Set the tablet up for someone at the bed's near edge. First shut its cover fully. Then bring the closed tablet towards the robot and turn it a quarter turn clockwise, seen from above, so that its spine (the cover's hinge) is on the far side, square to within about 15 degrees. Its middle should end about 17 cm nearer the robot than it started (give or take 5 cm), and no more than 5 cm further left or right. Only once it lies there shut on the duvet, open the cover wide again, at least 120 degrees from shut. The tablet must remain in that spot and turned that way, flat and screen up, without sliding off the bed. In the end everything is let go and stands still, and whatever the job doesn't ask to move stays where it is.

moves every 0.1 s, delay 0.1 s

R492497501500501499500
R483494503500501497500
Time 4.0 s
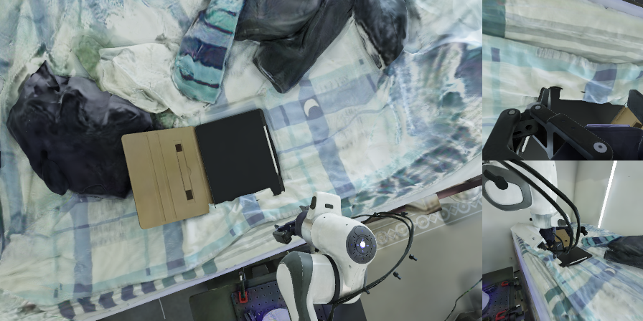C584 R535756233472596508420481444087e554662111

R462488506501503494500
R445482510501505491500
R429478513502507487500
R420478516503509484500
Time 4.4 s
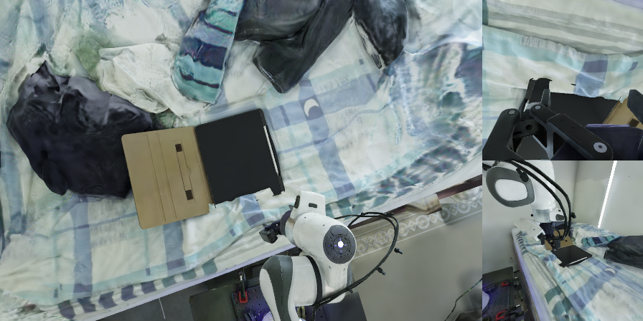C584 R524753234477597508418485445087e552661111

R417481518503510482500
R417484521503510481500
R417487523502511480500
R417489524502511480500
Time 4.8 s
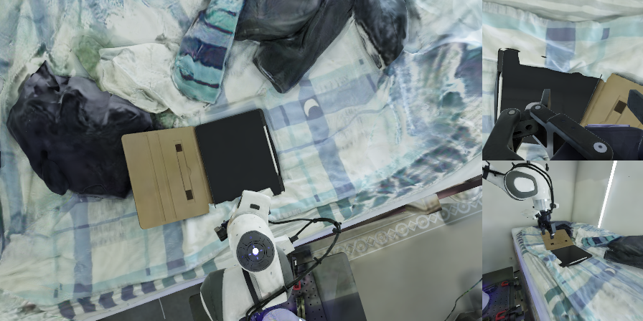C584 R498747236494599514412501452087e545659117

R416491524501512479500
R414492524500512479500
R413494525500512479500
R411495526500513479500
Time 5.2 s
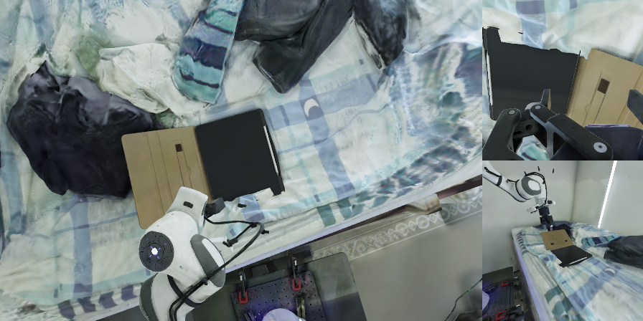C584 R473744239515597517410521461087e532658132

R412499527500513480500
R412502528500513481500
R422506527500512483500
R431509525500511486500
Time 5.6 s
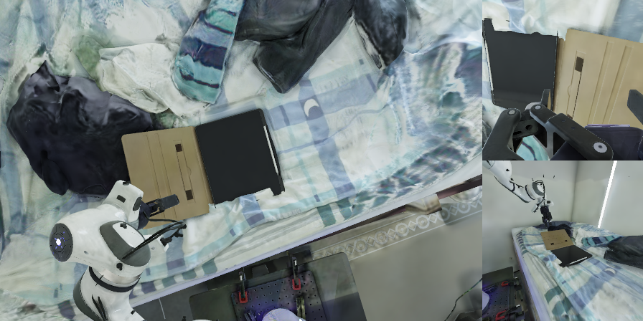C584 R448742243535592517413539470087e516663154

R447509521500509489500
R461507517500507492500
R477502512500506495500
R489498509500504497500
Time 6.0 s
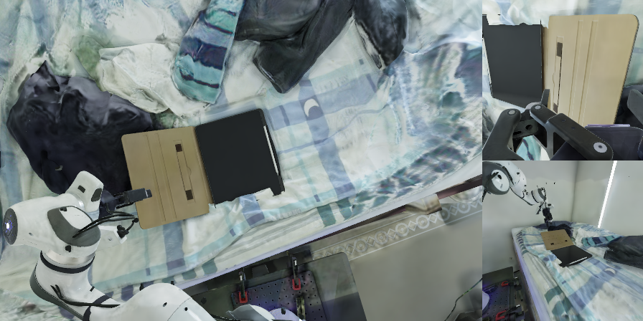C584 R432746247546588514416548475087e500676169

R496495506500503498500
R500494504500502498500
R502494502
R502496500
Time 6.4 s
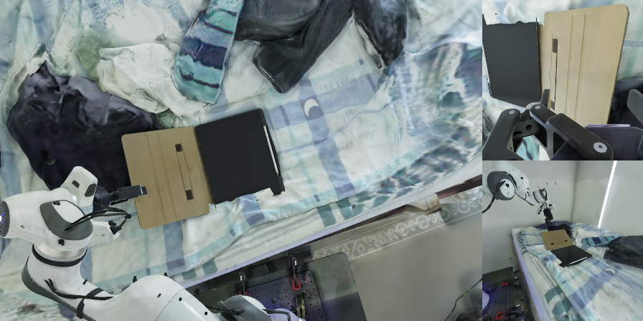C584 R429746249546588513415548477087e496680172

R502498500
hold
hold
hold
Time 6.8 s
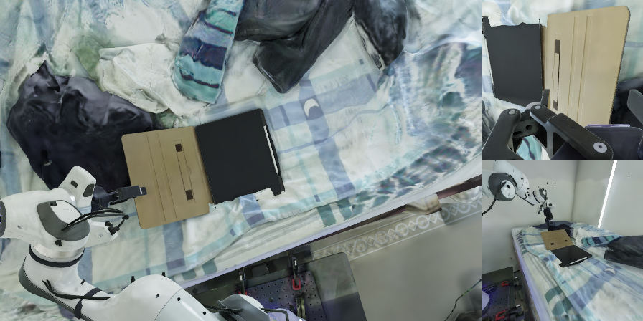C584 R430745249548587513416549477087e495681172

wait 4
R500510498
R501520497500501500500
R503537496500501500495
R504551495501501501495
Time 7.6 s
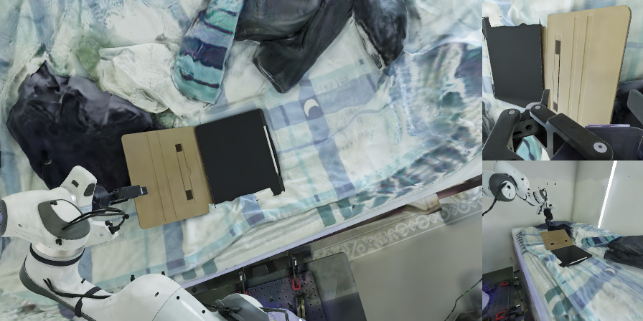C584 R430747249549586512417550478087e495681173

R511544498501501502482
R520531500500501504486
R528498503499501508476
R534471504498501512485
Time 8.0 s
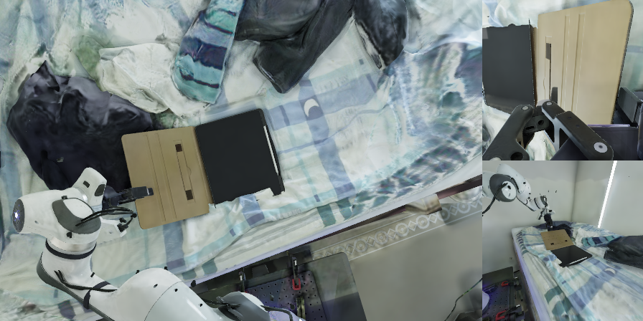C584 R432759249550586512417551478069e496681173

R547448504497500519474
R559437504496499523481
R576440506495499527480
R587449507494499529490
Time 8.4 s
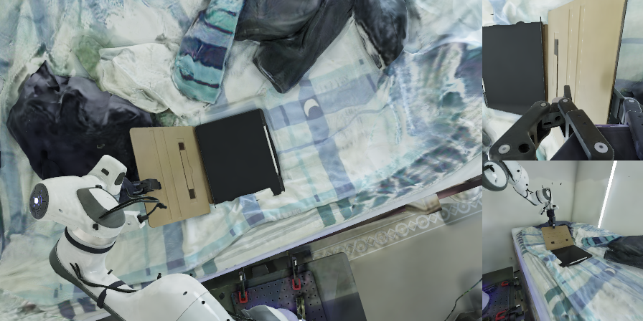C584 R443746254535593508409536478043e507672169

R595467508494499532490
R598481508494499534500
R597500509494499534500
R595513509495500533500
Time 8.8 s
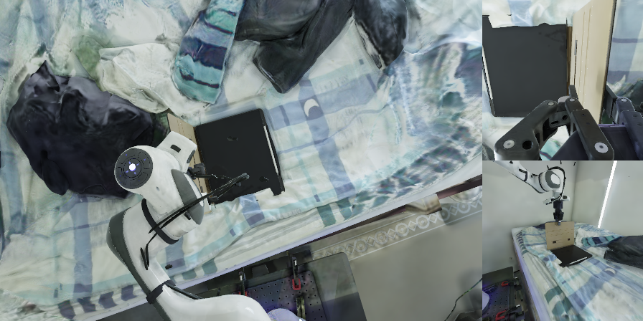C584 R470733261505600498403505476032e524662157

R588530510496500530510
R581542512497500528510
R570555512498500525516
R562562513499501523508
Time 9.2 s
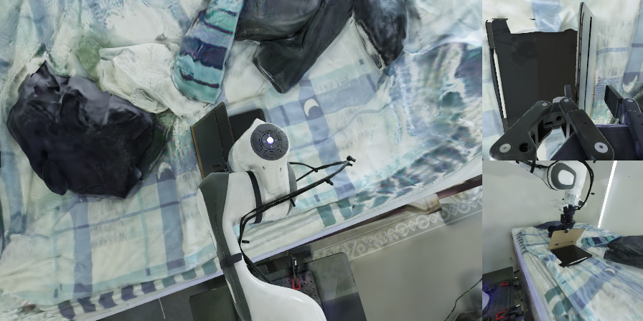C584 R499739265476597490406475477043e533660153

R549568513499501520512
R540570513499501517505
R529566512500501512507
R521561512502502507500
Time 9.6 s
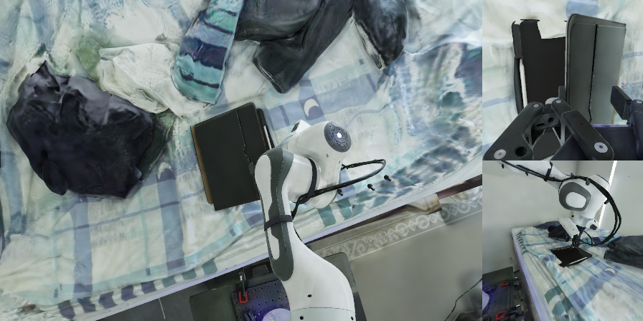C584 R517758268459590486413456478055e536662161

R516549510502502504500
R514538509503502503500
R518517509503502502500
R523502510504502502500
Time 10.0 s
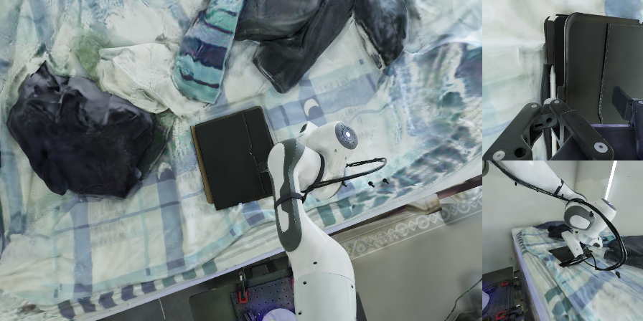C584 R523774270456588485414454478058e537666170

R511483511505502496500
R498471511507502489500
R464477513508501476507
R435486515511502465507
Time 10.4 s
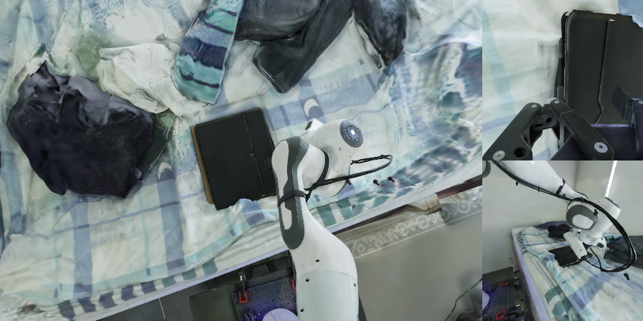C584 R526772273461591487412459477059e536666170

R411500517512502461509
R401512517513502461500
R408523517512502466500
R418528523511503470500
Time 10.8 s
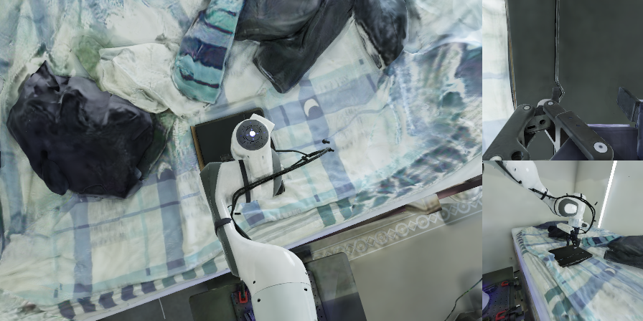C584 R500771276501600496404499473068e526666168

R434530528509503480500
R445529528506503488500
R469528522502504494500
R487527516501504497500
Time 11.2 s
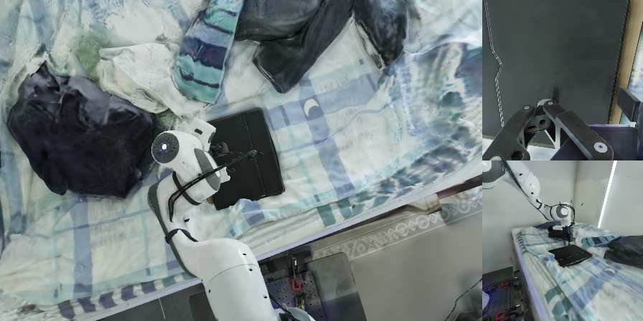C584 R477779280522597505406522473068e514672175

R499521511500503499500
R503516506
R503511504
R502509504
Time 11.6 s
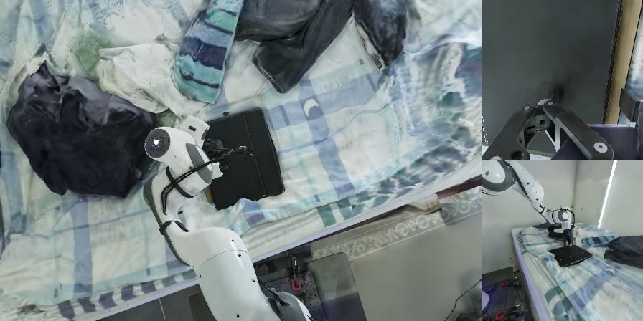C584 R475786282524597504407525474068e511677180

R501506504
R501506504
R501506504
R501506504
R501506504
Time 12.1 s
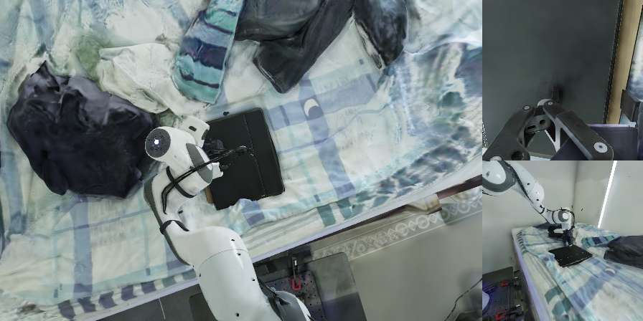C584 R476786282524597504406525475069e511677180

R501506503
R501506502
R501506501
R501506501
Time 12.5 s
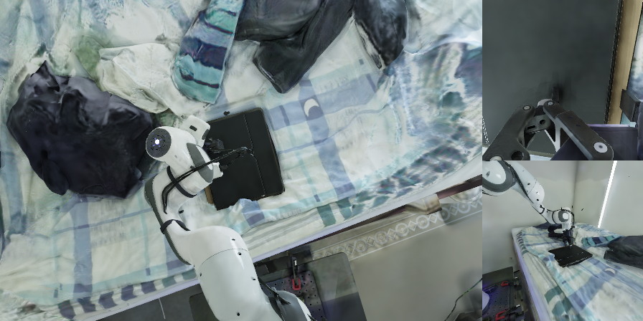C584 R476786283524597504406524476069e511677180

R501506501
R501506501
R501506501
R501506501
R501506501
R501506501
R501501501
R502497500
R502497500
R501497500
R501497498
R500497498
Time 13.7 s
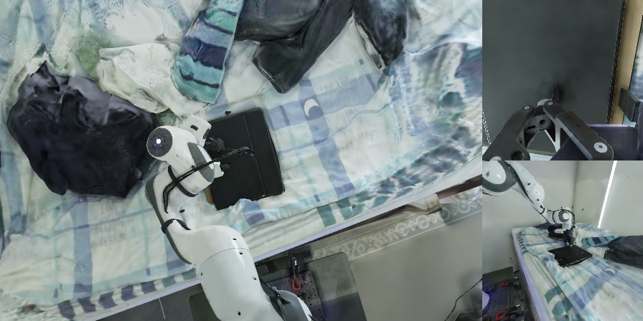C584 R476786284524597505406524477069e511677180

R500497497
R500497497
R500497497
R500497497
R500497497
R500497497
R500497497
R500497497
R500497497
R504498498
R508498499
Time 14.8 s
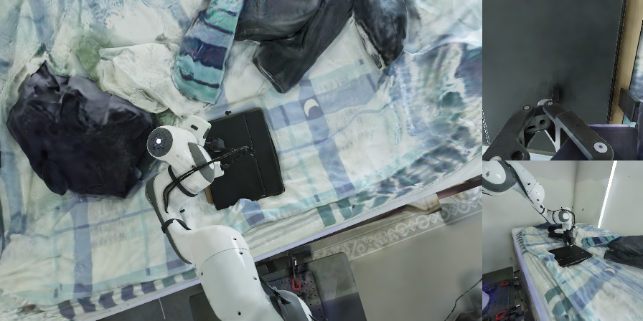C584 R476786284524597505406524476069e511677180

R513498501500501500500
R518498502
R525498504501505500500
R534497506501508500500
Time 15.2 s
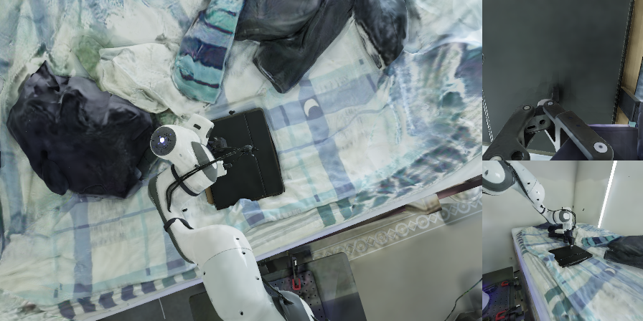C584 R478786284523597505406524476069e512677180

R541497508500510499500
R545497508500512499500
R543498506500512499500
R540498504500512499500
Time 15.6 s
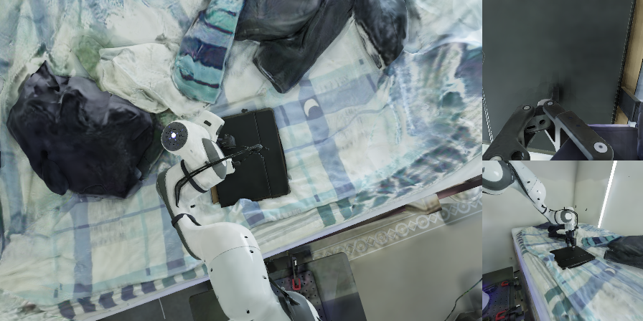C584 R485785287523597504405523481069e514677181

R537499503500511499500
R536499502500511499500
R536499501500511498500
R536498501500511498500
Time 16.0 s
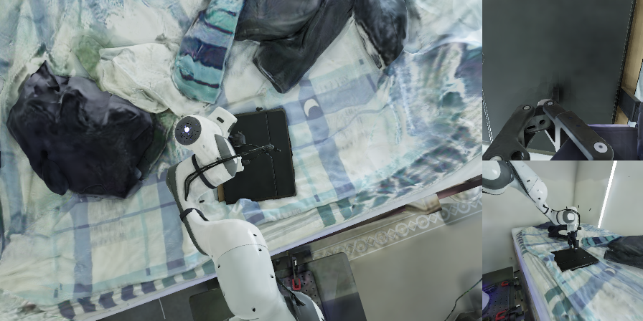C584 R492785289523597503403523488069e516676181

R536499500500512498500
R537499500499512498500
R537499499499512498500
R538499499499512497500
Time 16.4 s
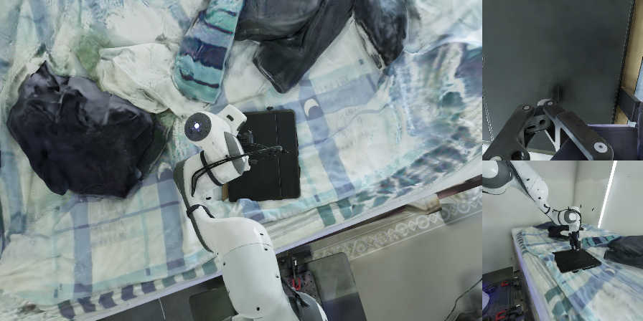C584 R498784291523597502403523495069e517676182

R537499499499512497500
R537499498498512496500
R537498498498513496500
R537498498498513496500
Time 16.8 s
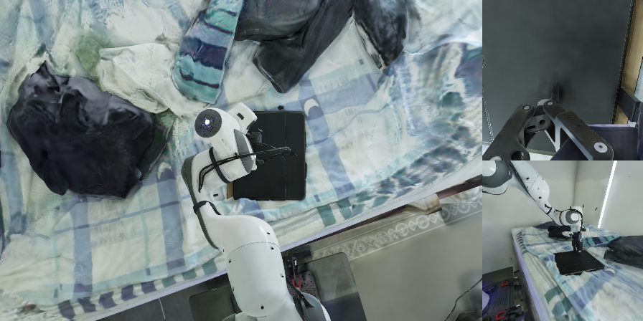C584 R505784292524597501403524502069e519676182

R539498498498513496500
R538498498498513496500
R537498499498513496500
R536497499498513496500
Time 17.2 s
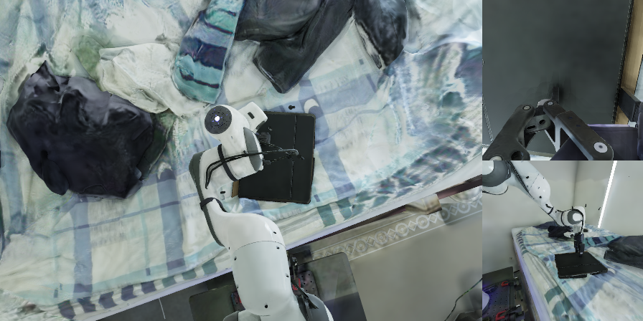C584 R512784292525597500404525510069e520676183

R537497499498513496500
R537497499498514496500
R539497499497515496500
R540497499497515496500
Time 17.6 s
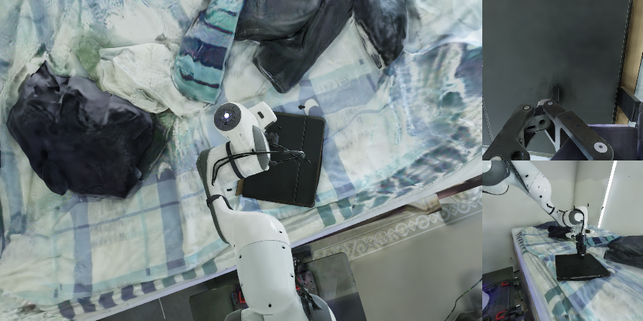C584 R518783292526596498405526518069e521676183

R543497499497516496500
R544497500498517496500
R548497499498519496500
R549497499498520496500
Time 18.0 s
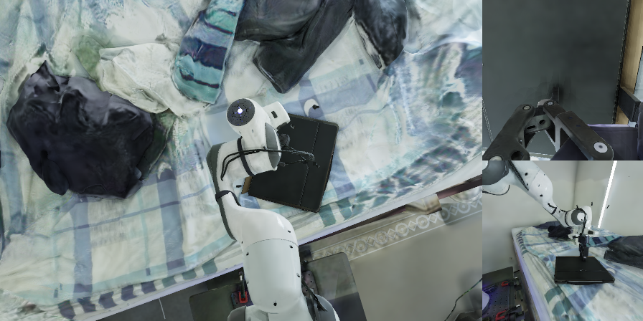C584 R528782292527596494408528528069e523676183

R549498498498521496500
R549497497498521496500
R548497496499521497500
R548496495500522498500
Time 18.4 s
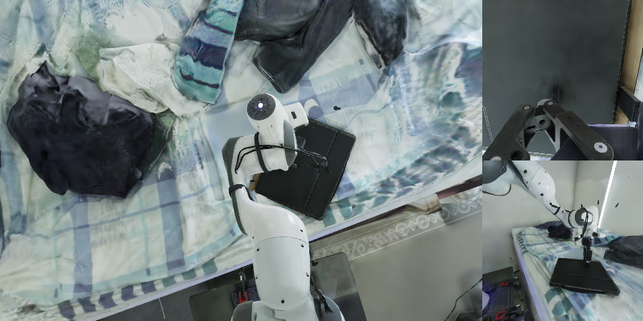C584 R540782291528596490414529543069e525676184

R546496493501521499500
R546497491501521499500
R535492493500517498500
R524487494500513498500
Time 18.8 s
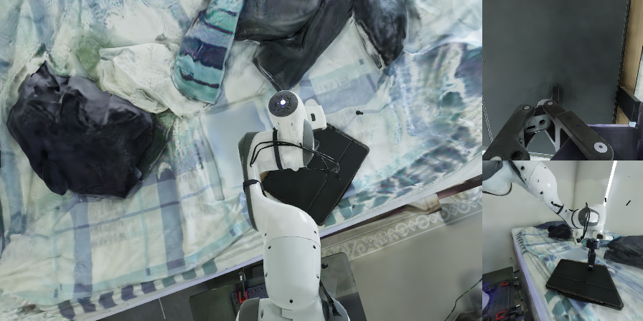C584 R550780291525596488422527557069e528676185

R513481496499509498500
R503475497498506499500
R500477498498505499500
R499481498499505499500
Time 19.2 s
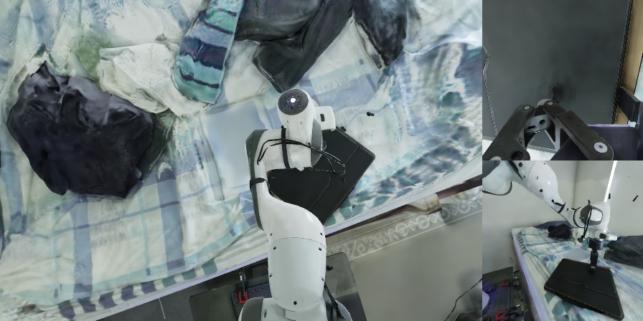C584 R554777290525596487426528561069e529676184

R499487498499504499500
R499492498499504499500
R498494499499504499500
R497494500499503499500
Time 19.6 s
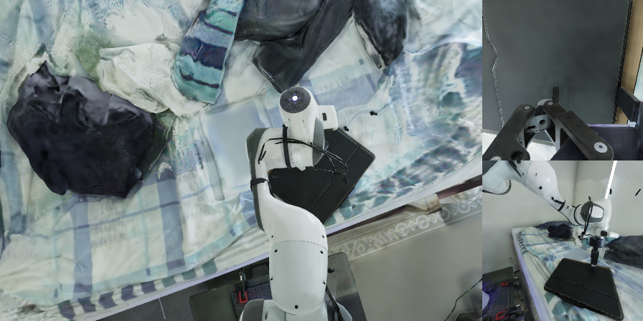C584 R555775290525596486427528562069e529675184

R497495501
R497497502
R498499502
R499501501
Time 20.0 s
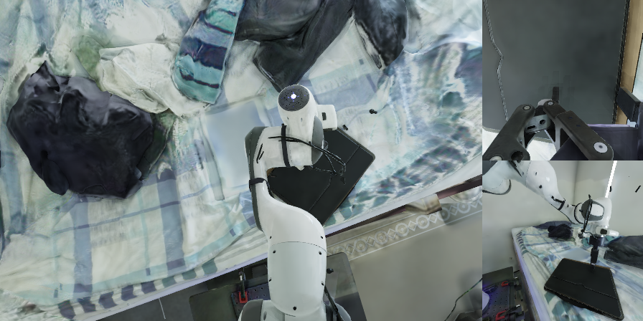C584 R554773290526596485428529563069e528675184

R500503501
R500503501
R500503502
R500502502
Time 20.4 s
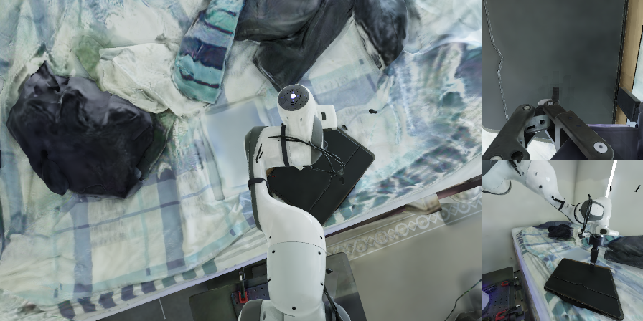C584 R554773289526595485429529564069e528675184

R500501502
hold
hold
hold
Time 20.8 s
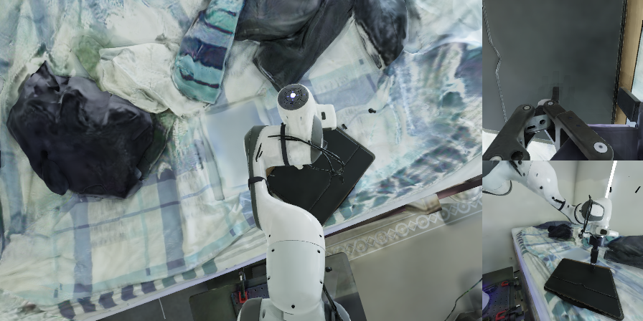C584 R554773290526595485429529564069e528675184

R500497494500495499500
R500494487499490497500
R500489472498478493500
R501485457498467490500
R499483441497457487506
R497483430497451487506
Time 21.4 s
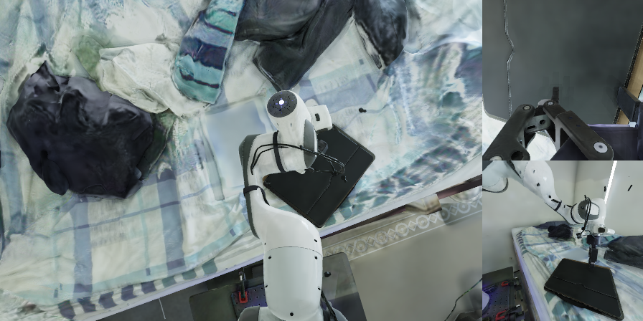C584 R555771286536592487421538548069e528672179

R494485421497447487506
R492489417496444488500
R490493413496443489500
R488496411495442490500
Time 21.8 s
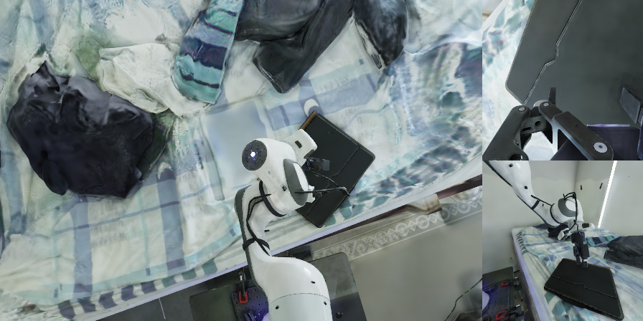C584 R556767269555584503416554505075e533662158

R487498410496443490500
R485500410496444490500
R485502416497451492500
R485503422498456493500
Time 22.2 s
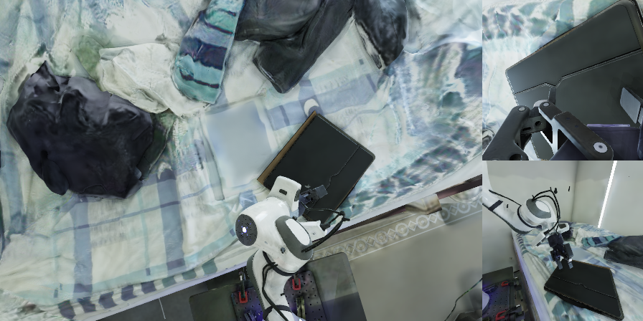C584 R556767248558577525433563461075e545658131

R487502438500466495500
R489502452501473496500
R490500469503482498500
R491499482503487499500
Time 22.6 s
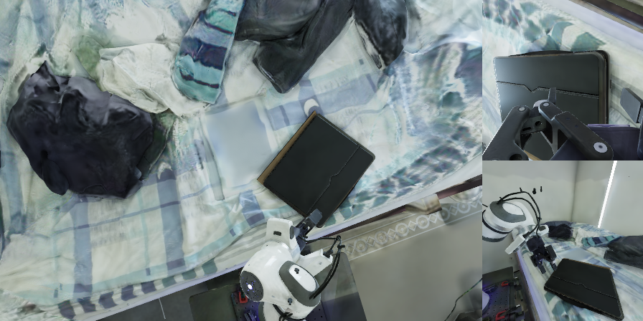C584 R554769231553576538450564442075e556663107

R492498491503491499500
R493498496502493499500
R494499498502494499500
R495499498502494499500
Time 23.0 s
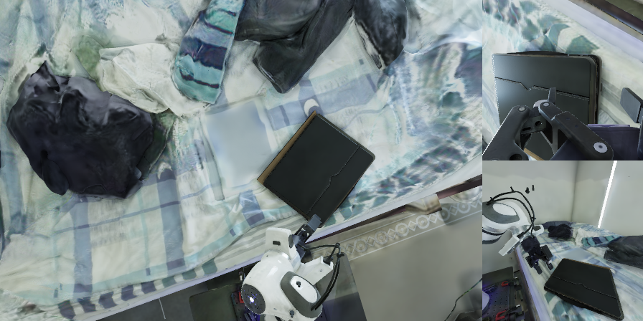C584 R553768228551575541453565440075e558667101

R496499497502495500500
R498499497502497500500
R499498498
hold
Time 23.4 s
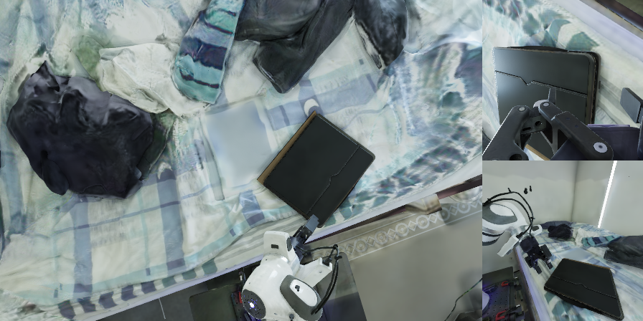C584 R552768228550574545456566439075e557667099

hold
hold
hold
hold
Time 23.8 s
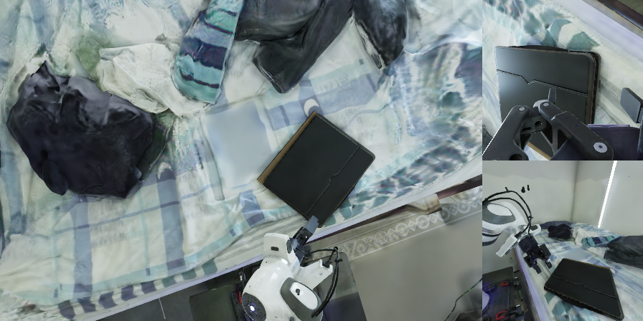C584 R552768227549574546456567440075e557668097

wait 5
R508508504500499501500
R516515506500498501500
R524525510501497502500
R528532512501497503500
R523532512500499503500
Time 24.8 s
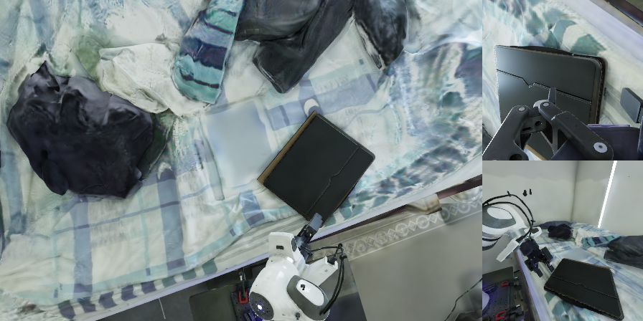C584 R557771229548573548459567439075e556667100

R518528512
R512521514500501502495
R508516515500501502495
R506511512501501502495
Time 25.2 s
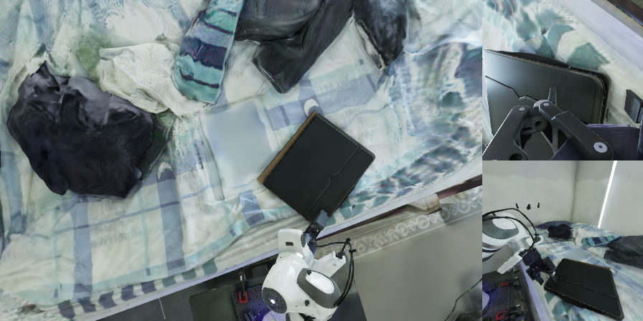C584 R562779231546574549459567437072e553663108

R504506509
R502503506501502501460
R502502504501502501460
R501503504501502501460
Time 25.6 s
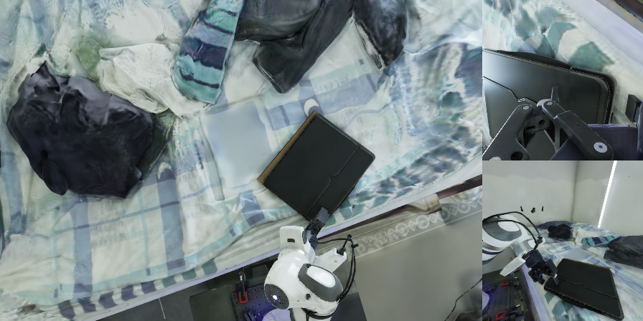C584 R563780233546574549459566437065e552661113

R502503504501502501460
R502502504501502501460
R502502504500502501460
R502502504500502501460
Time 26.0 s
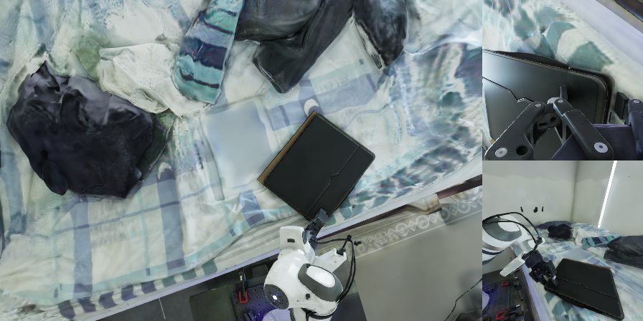C584 R563780233546574549459567438052e552661113

R502502504
R502502504
R502502504
R502502504
R502495504501502500490
R502489504503501499490
R502477505505501497490
R502465505507501495490
R502459504508501494490
R503457502508502494460
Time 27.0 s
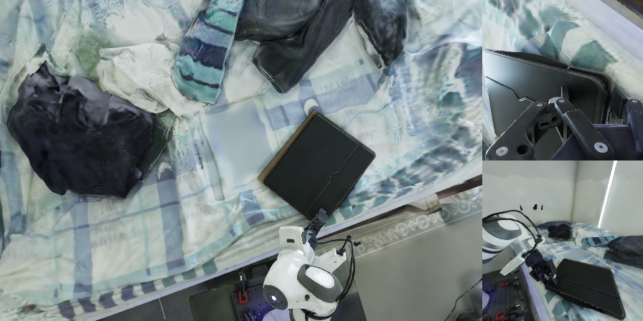C584 R562778234547572551460569439048e552662111

R504466499506502496460
R505475497504502497460
R505481496503502498460
R505484496503502498460
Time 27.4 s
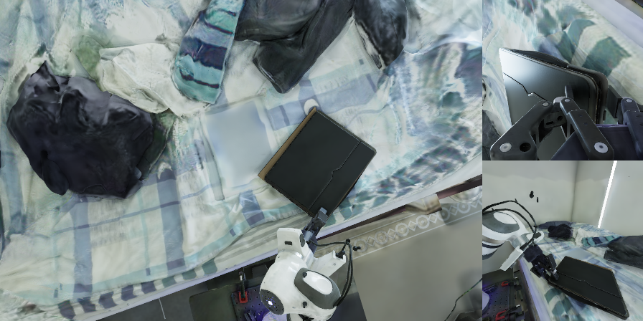C584 R562772235548569554462572442040e553663106

R505485496502502498460
R505486496502502498490
R504487497502502499490
R503490497
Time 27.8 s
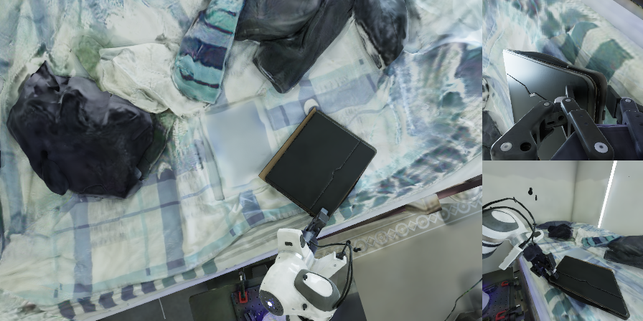C584 R563770235550568554463573443038e553664104

R502494498
R500498498501500500463
R499501499500500500464
R498503499499500500464
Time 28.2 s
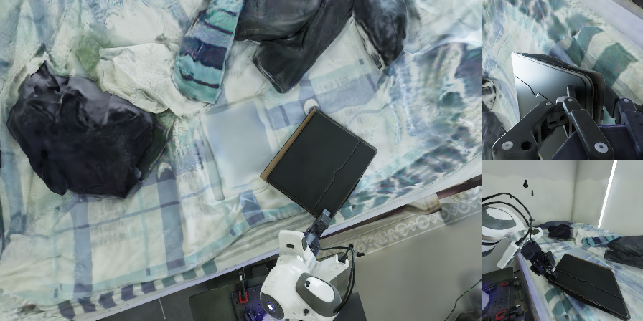C584 R563767234550567555462574445036e554666101

R499503500
R499503500
R499503500
R499503500
R499503500
R499503500
R499503500
R492503498499502500490
R485503496499505500490
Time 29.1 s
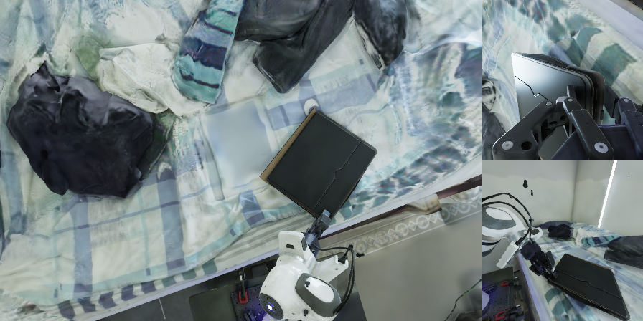C584 R563768234551567554462574445035e554666101

R473502493500508500490
R464502491501511500490
R458503488501513501490
R454503487502513501490
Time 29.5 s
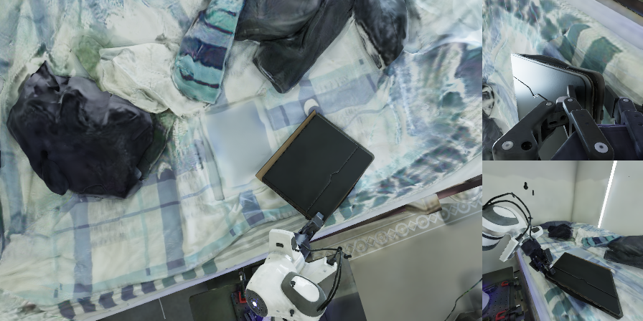C584 R557767231555567549458574447035e553665102

R450503487502514500490
R446502488502516500490
R441502489502517500490
R437502490503517500490
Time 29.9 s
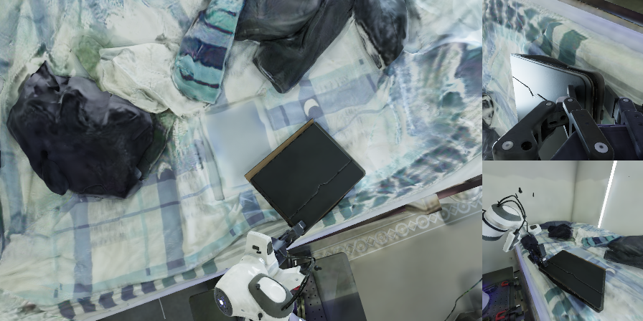C584 R543768225562567541452574453035e551663107

R434503490503517499490
R432503491503516499490
R433500493503516498490
R433499495503516498490
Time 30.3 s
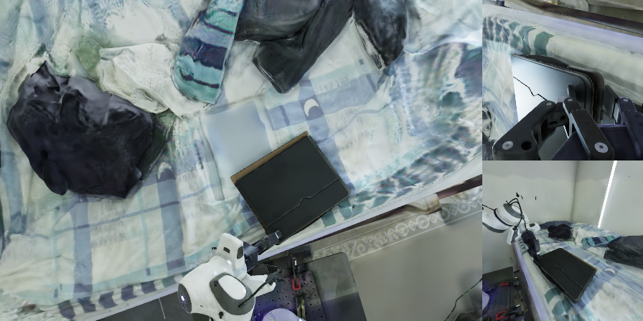C584 R526769218567567531445574461035e544659118

R435498496503515497490
R436499496503514497490
R438500496504513498490
R440500496504512498490
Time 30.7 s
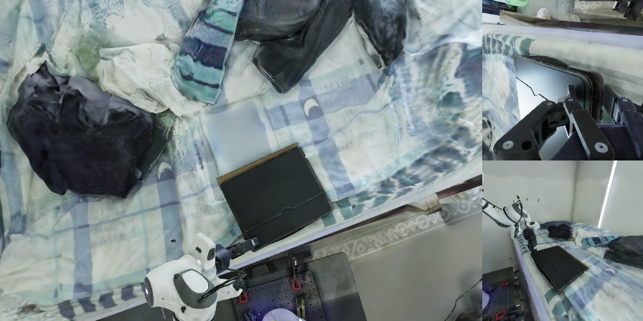C584 R510770213572565522442575468034e534657130

R443501496505511498490
R445501496505510497490
R450505497505509496490
R453507498505508496490
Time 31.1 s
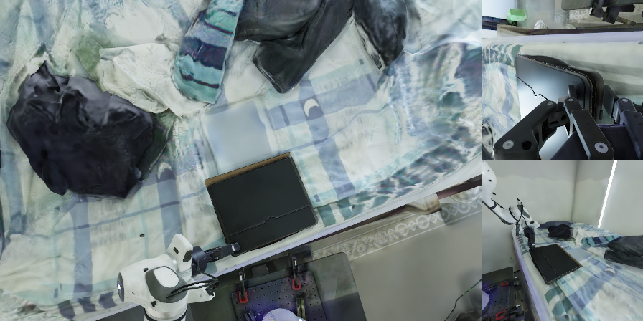C584 R496771209575564516441576474034e524658140

R460511501501507495490
R466514502496506495490
R475514504499504495490
R479513505503503497490
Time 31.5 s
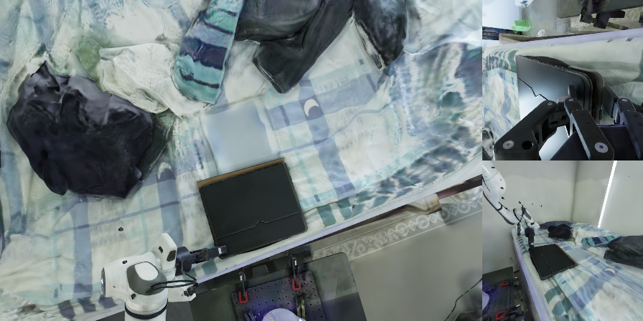C584 R488774207579560511443579477034e516661148

R482510504506501498490
R485507504508500499490
R487502505508499500514
R489498506507499501510
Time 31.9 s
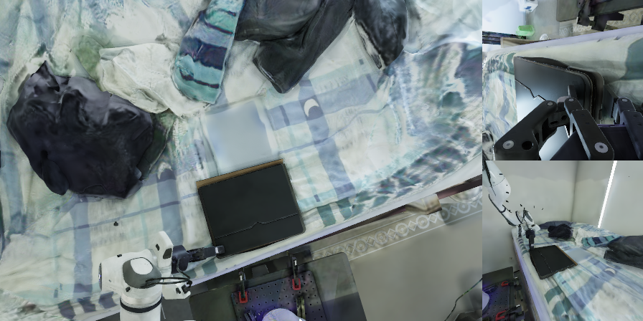C584 R486777207581558510445580478034e512663152

R489496507506500503515
R490495508505500505511
R487495507504500507510
R485495505503500509506
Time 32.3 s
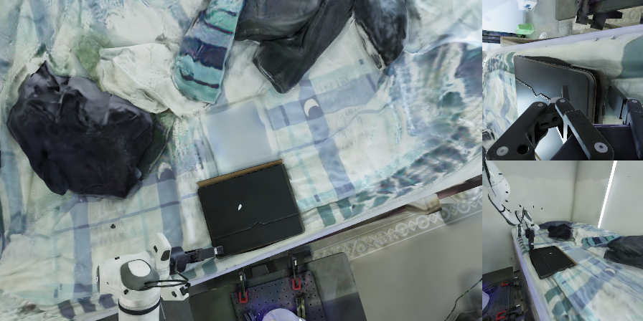C584 R485777207580559511444580479049e512663151

R483491504502499508509
R483485504502499506505
R485483505501496504500
R488483506499493502500
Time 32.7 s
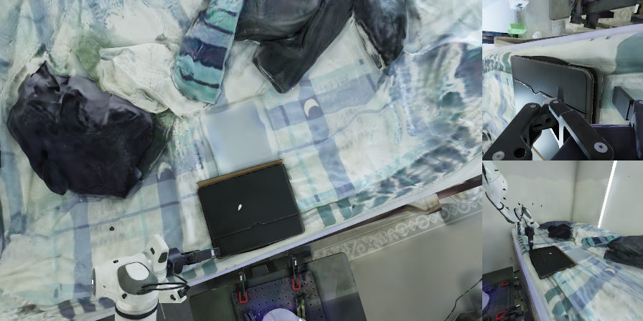C584 R481774206577563511440577479059e514662149

R493487506500494500500
R496492506501496500500
R497495506
R498497507
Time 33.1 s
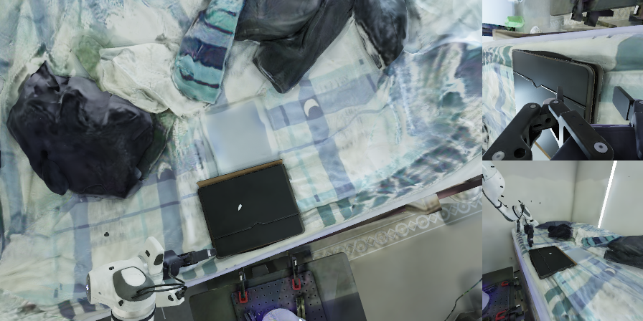C584 R479771206575564513440576475060e515661147

R498498507
R498498507
R498498507
R499498507
R499498506
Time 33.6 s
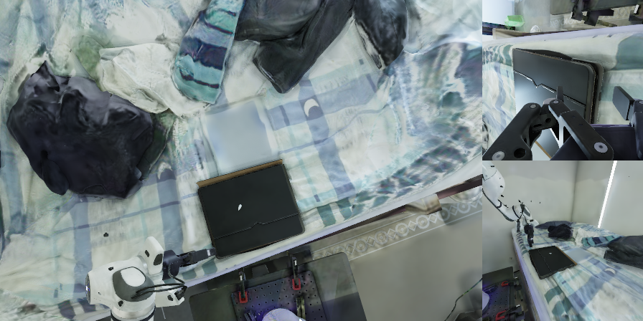C584 R479770206575564513440576474060e515661147

R500499504
R500500502
hold
hold
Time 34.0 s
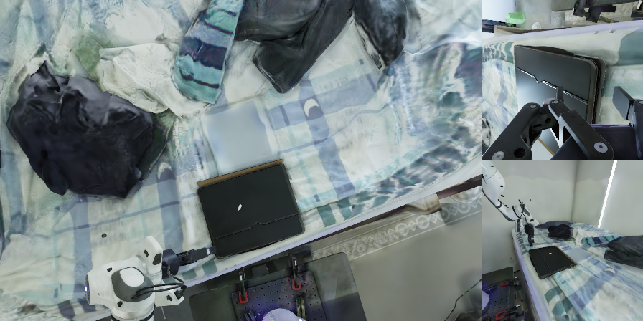C584 R479770207575564515440576475060e515661147

hold
R511510502500500501500
R523519504501498503500
R526520505500498503500
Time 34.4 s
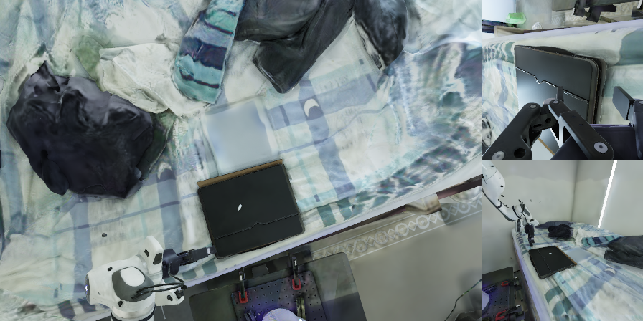C584 R480770208575564515440576475060e516661147

R525517504500498503500
R520510502
R515505502
R511502501
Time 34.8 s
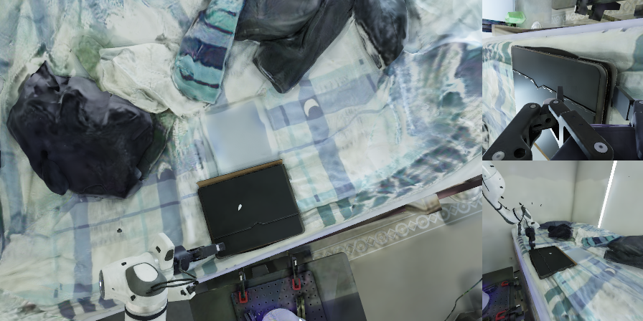C584 R486774209575564515440576475060e517661147

R509501501
R508498501
R509495502
R509490502
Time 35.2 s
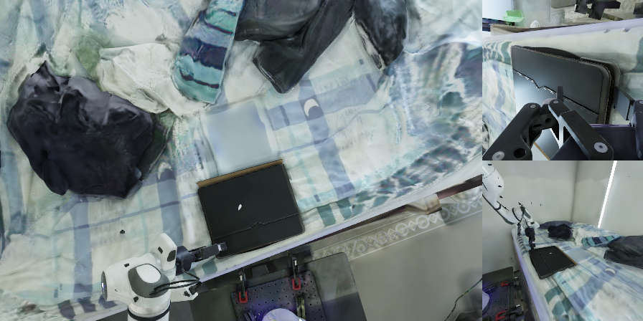C584 R486774209574565516439576476060e518660145

R510486502
R509484506492493499494
R508483508485487497494
R507476513480483496492
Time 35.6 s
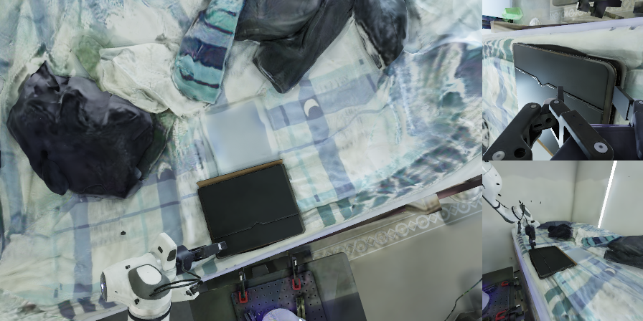C584 R486771211573566517440575472056e520659144

R507469517478482495500
R505463521479483494494
R503461523479484494500
R502467521482486495494
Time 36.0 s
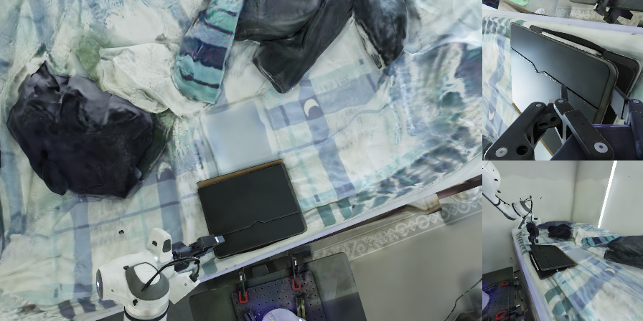C584 R486764214573566517449569448049e522659142

R501473519485488496500
R503483513489492496500
R505490508493495497500
R506495505495497497500
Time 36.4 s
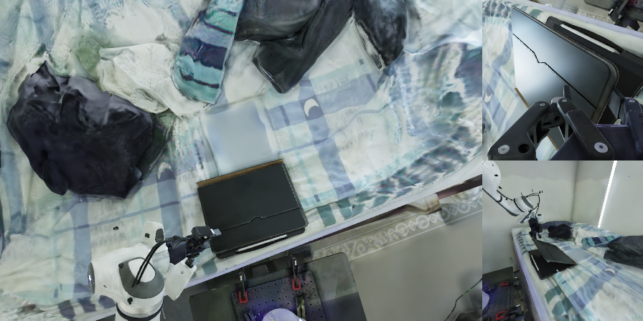C584 R484756219573567517457563435045e522659143

R506498503497498498500
R506498503497499498500
R506498503498499498500
R505498503
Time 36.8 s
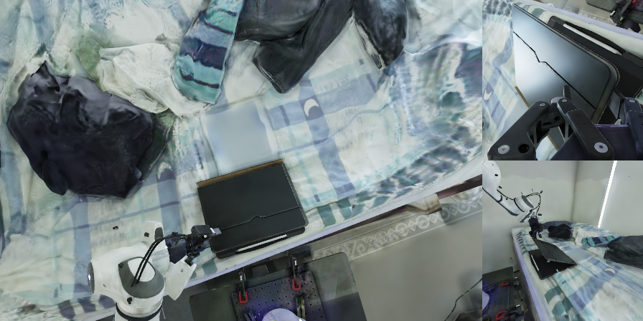C584 R485756219573566517459562433045e522659143

R503499502
hold
hold
hold
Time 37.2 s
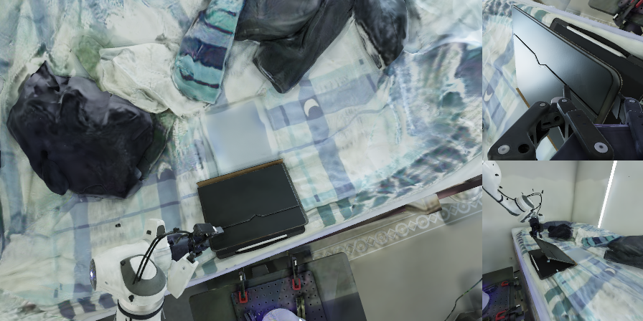C584 R486755220574566516460562432045e522659143

hold
hold
hold
hold
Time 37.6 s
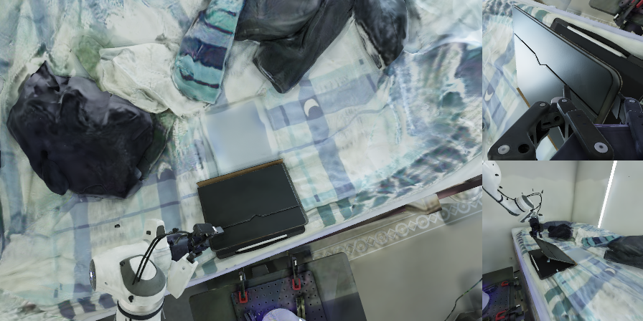C584 R486755220574565517460562432045e522659143

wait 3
R497493506495497499500
R495486513491493498500
R488472530483485497495
R483462545476478495495
R478459562470471493491
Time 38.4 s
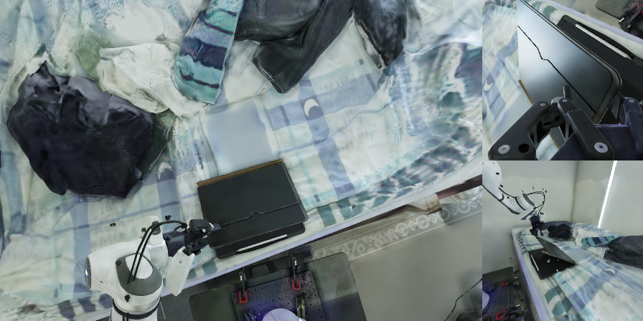C584 R484750224573566517469556423042e521659144

R475462574466467492495
R472474579464464490493
R470484580463462489500
R471496575463461488500
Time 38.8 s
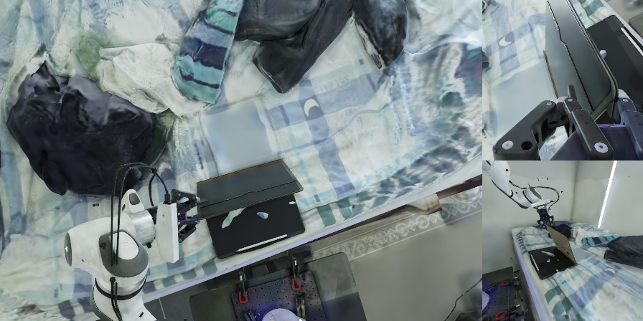C584 R478738243572566522503529404034e517662152

R473504570464461488500
R476513570465460488500
R477520573465459488500
R476531578467459488506
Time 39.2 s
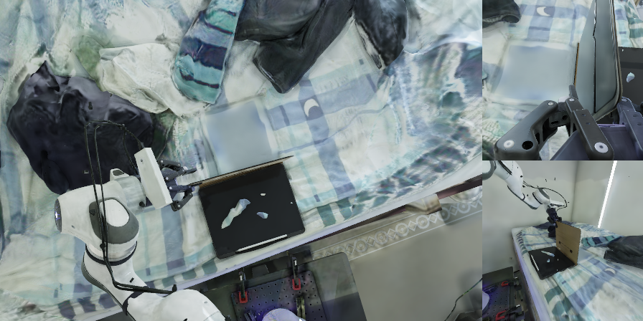C584 R472737262571566526543490410032e509669164

R475540582468459488506
R476548578471461489509
R477553571473462489500
R480551559477466490507
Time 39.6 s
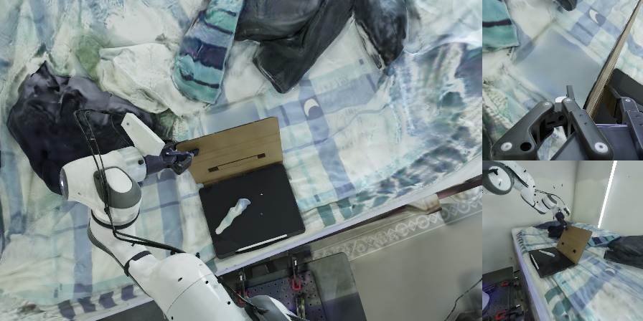C584 R468747283567566533570458442040e504678176

R483546548480470491500
R485537536484476492507
R486530528486480493500
R484522519490485495508
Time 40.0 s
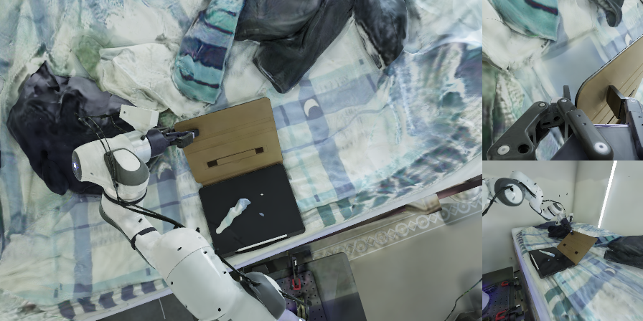C584 R465759296565567537576441473048e500687185

R480516513493488497505
R471507505496492499511
R461500498498494500507
R457482488500496500518
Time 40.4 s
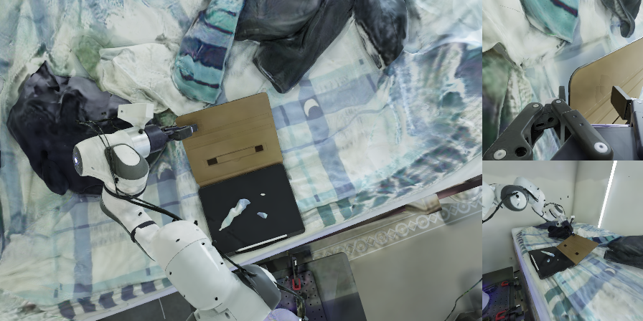C584 R462763299564567538576436485059e498692187

R457467479500498500512
R467458471499498500520
R477455466499499500511
R489463468498499501513
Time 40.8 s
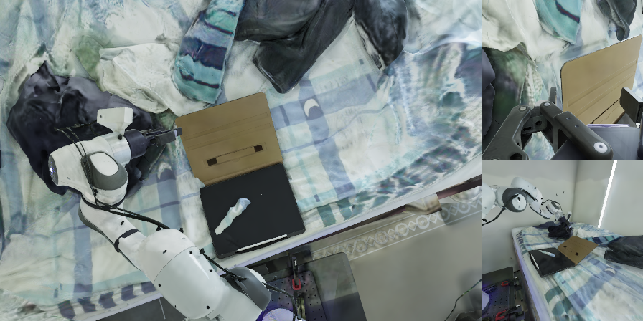C584 R452754294563566540576436486078e494693185

R496471471498499501506
R500485479
R501497483
R501504486
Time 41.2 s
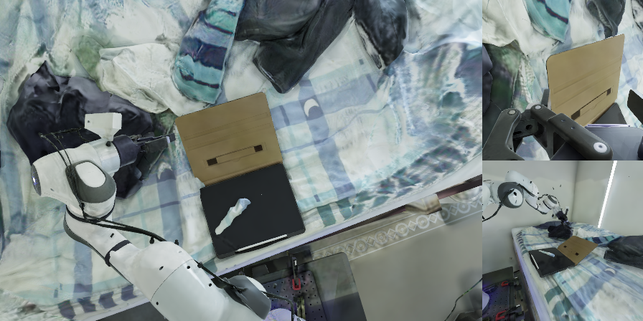C584 R450743289563566540576437486087e494688181

R500507488
R499507489
R499505490
R499503491
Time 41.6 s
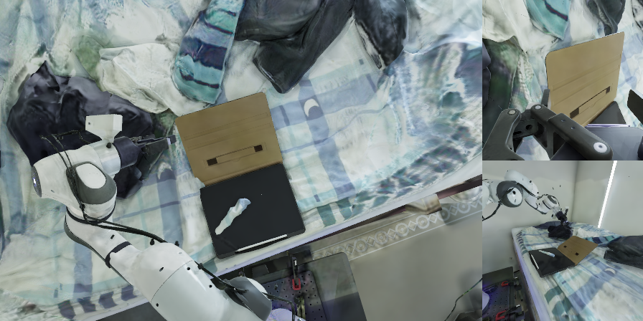C584 R451744288563567539576436487087e495687181

R499501494
R498500498
hold
R498501503
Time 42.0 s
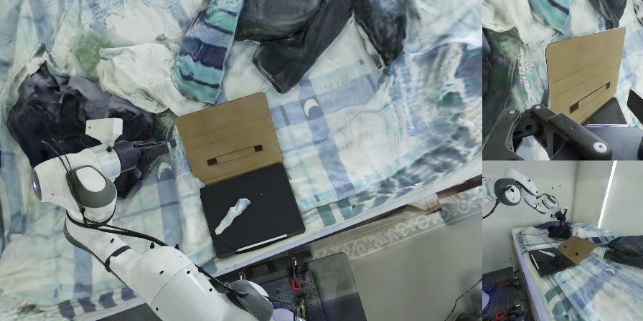C584 R451744285563567539576436488087e495686179

R499502504
R499502503
R499501502
hold
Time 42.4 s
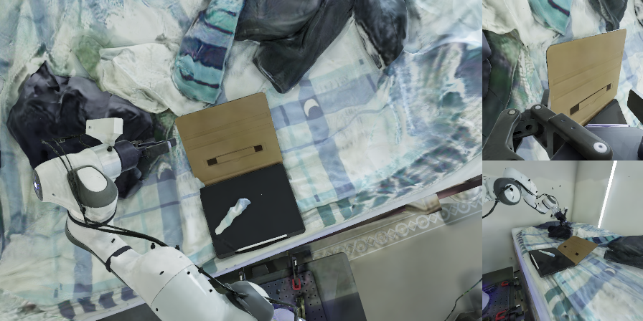C584 R451745286563567539576436488087e496686179

hold
hold
hold
hold
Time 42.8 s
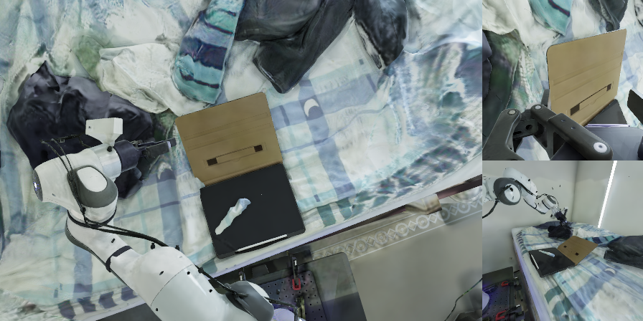C584 R451745286562567540576436488087e495686179

hold
hold
hold
hold
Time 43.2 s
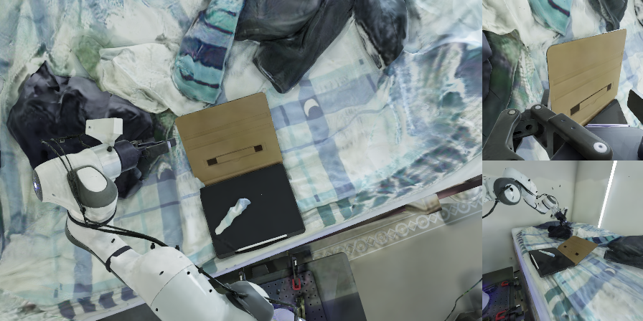C584 R451745286562567540576436488087e495686179

hold
hold
hold
hold
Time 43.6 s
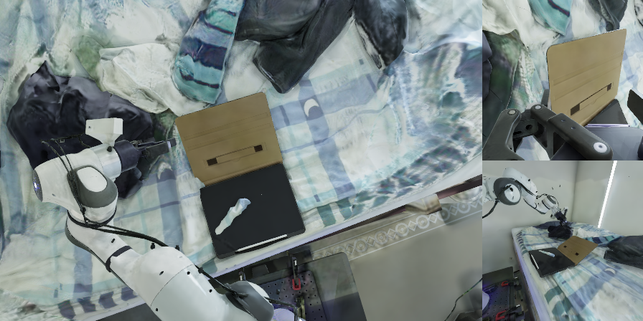C584 R451745286562567540576436488087e495686179

done
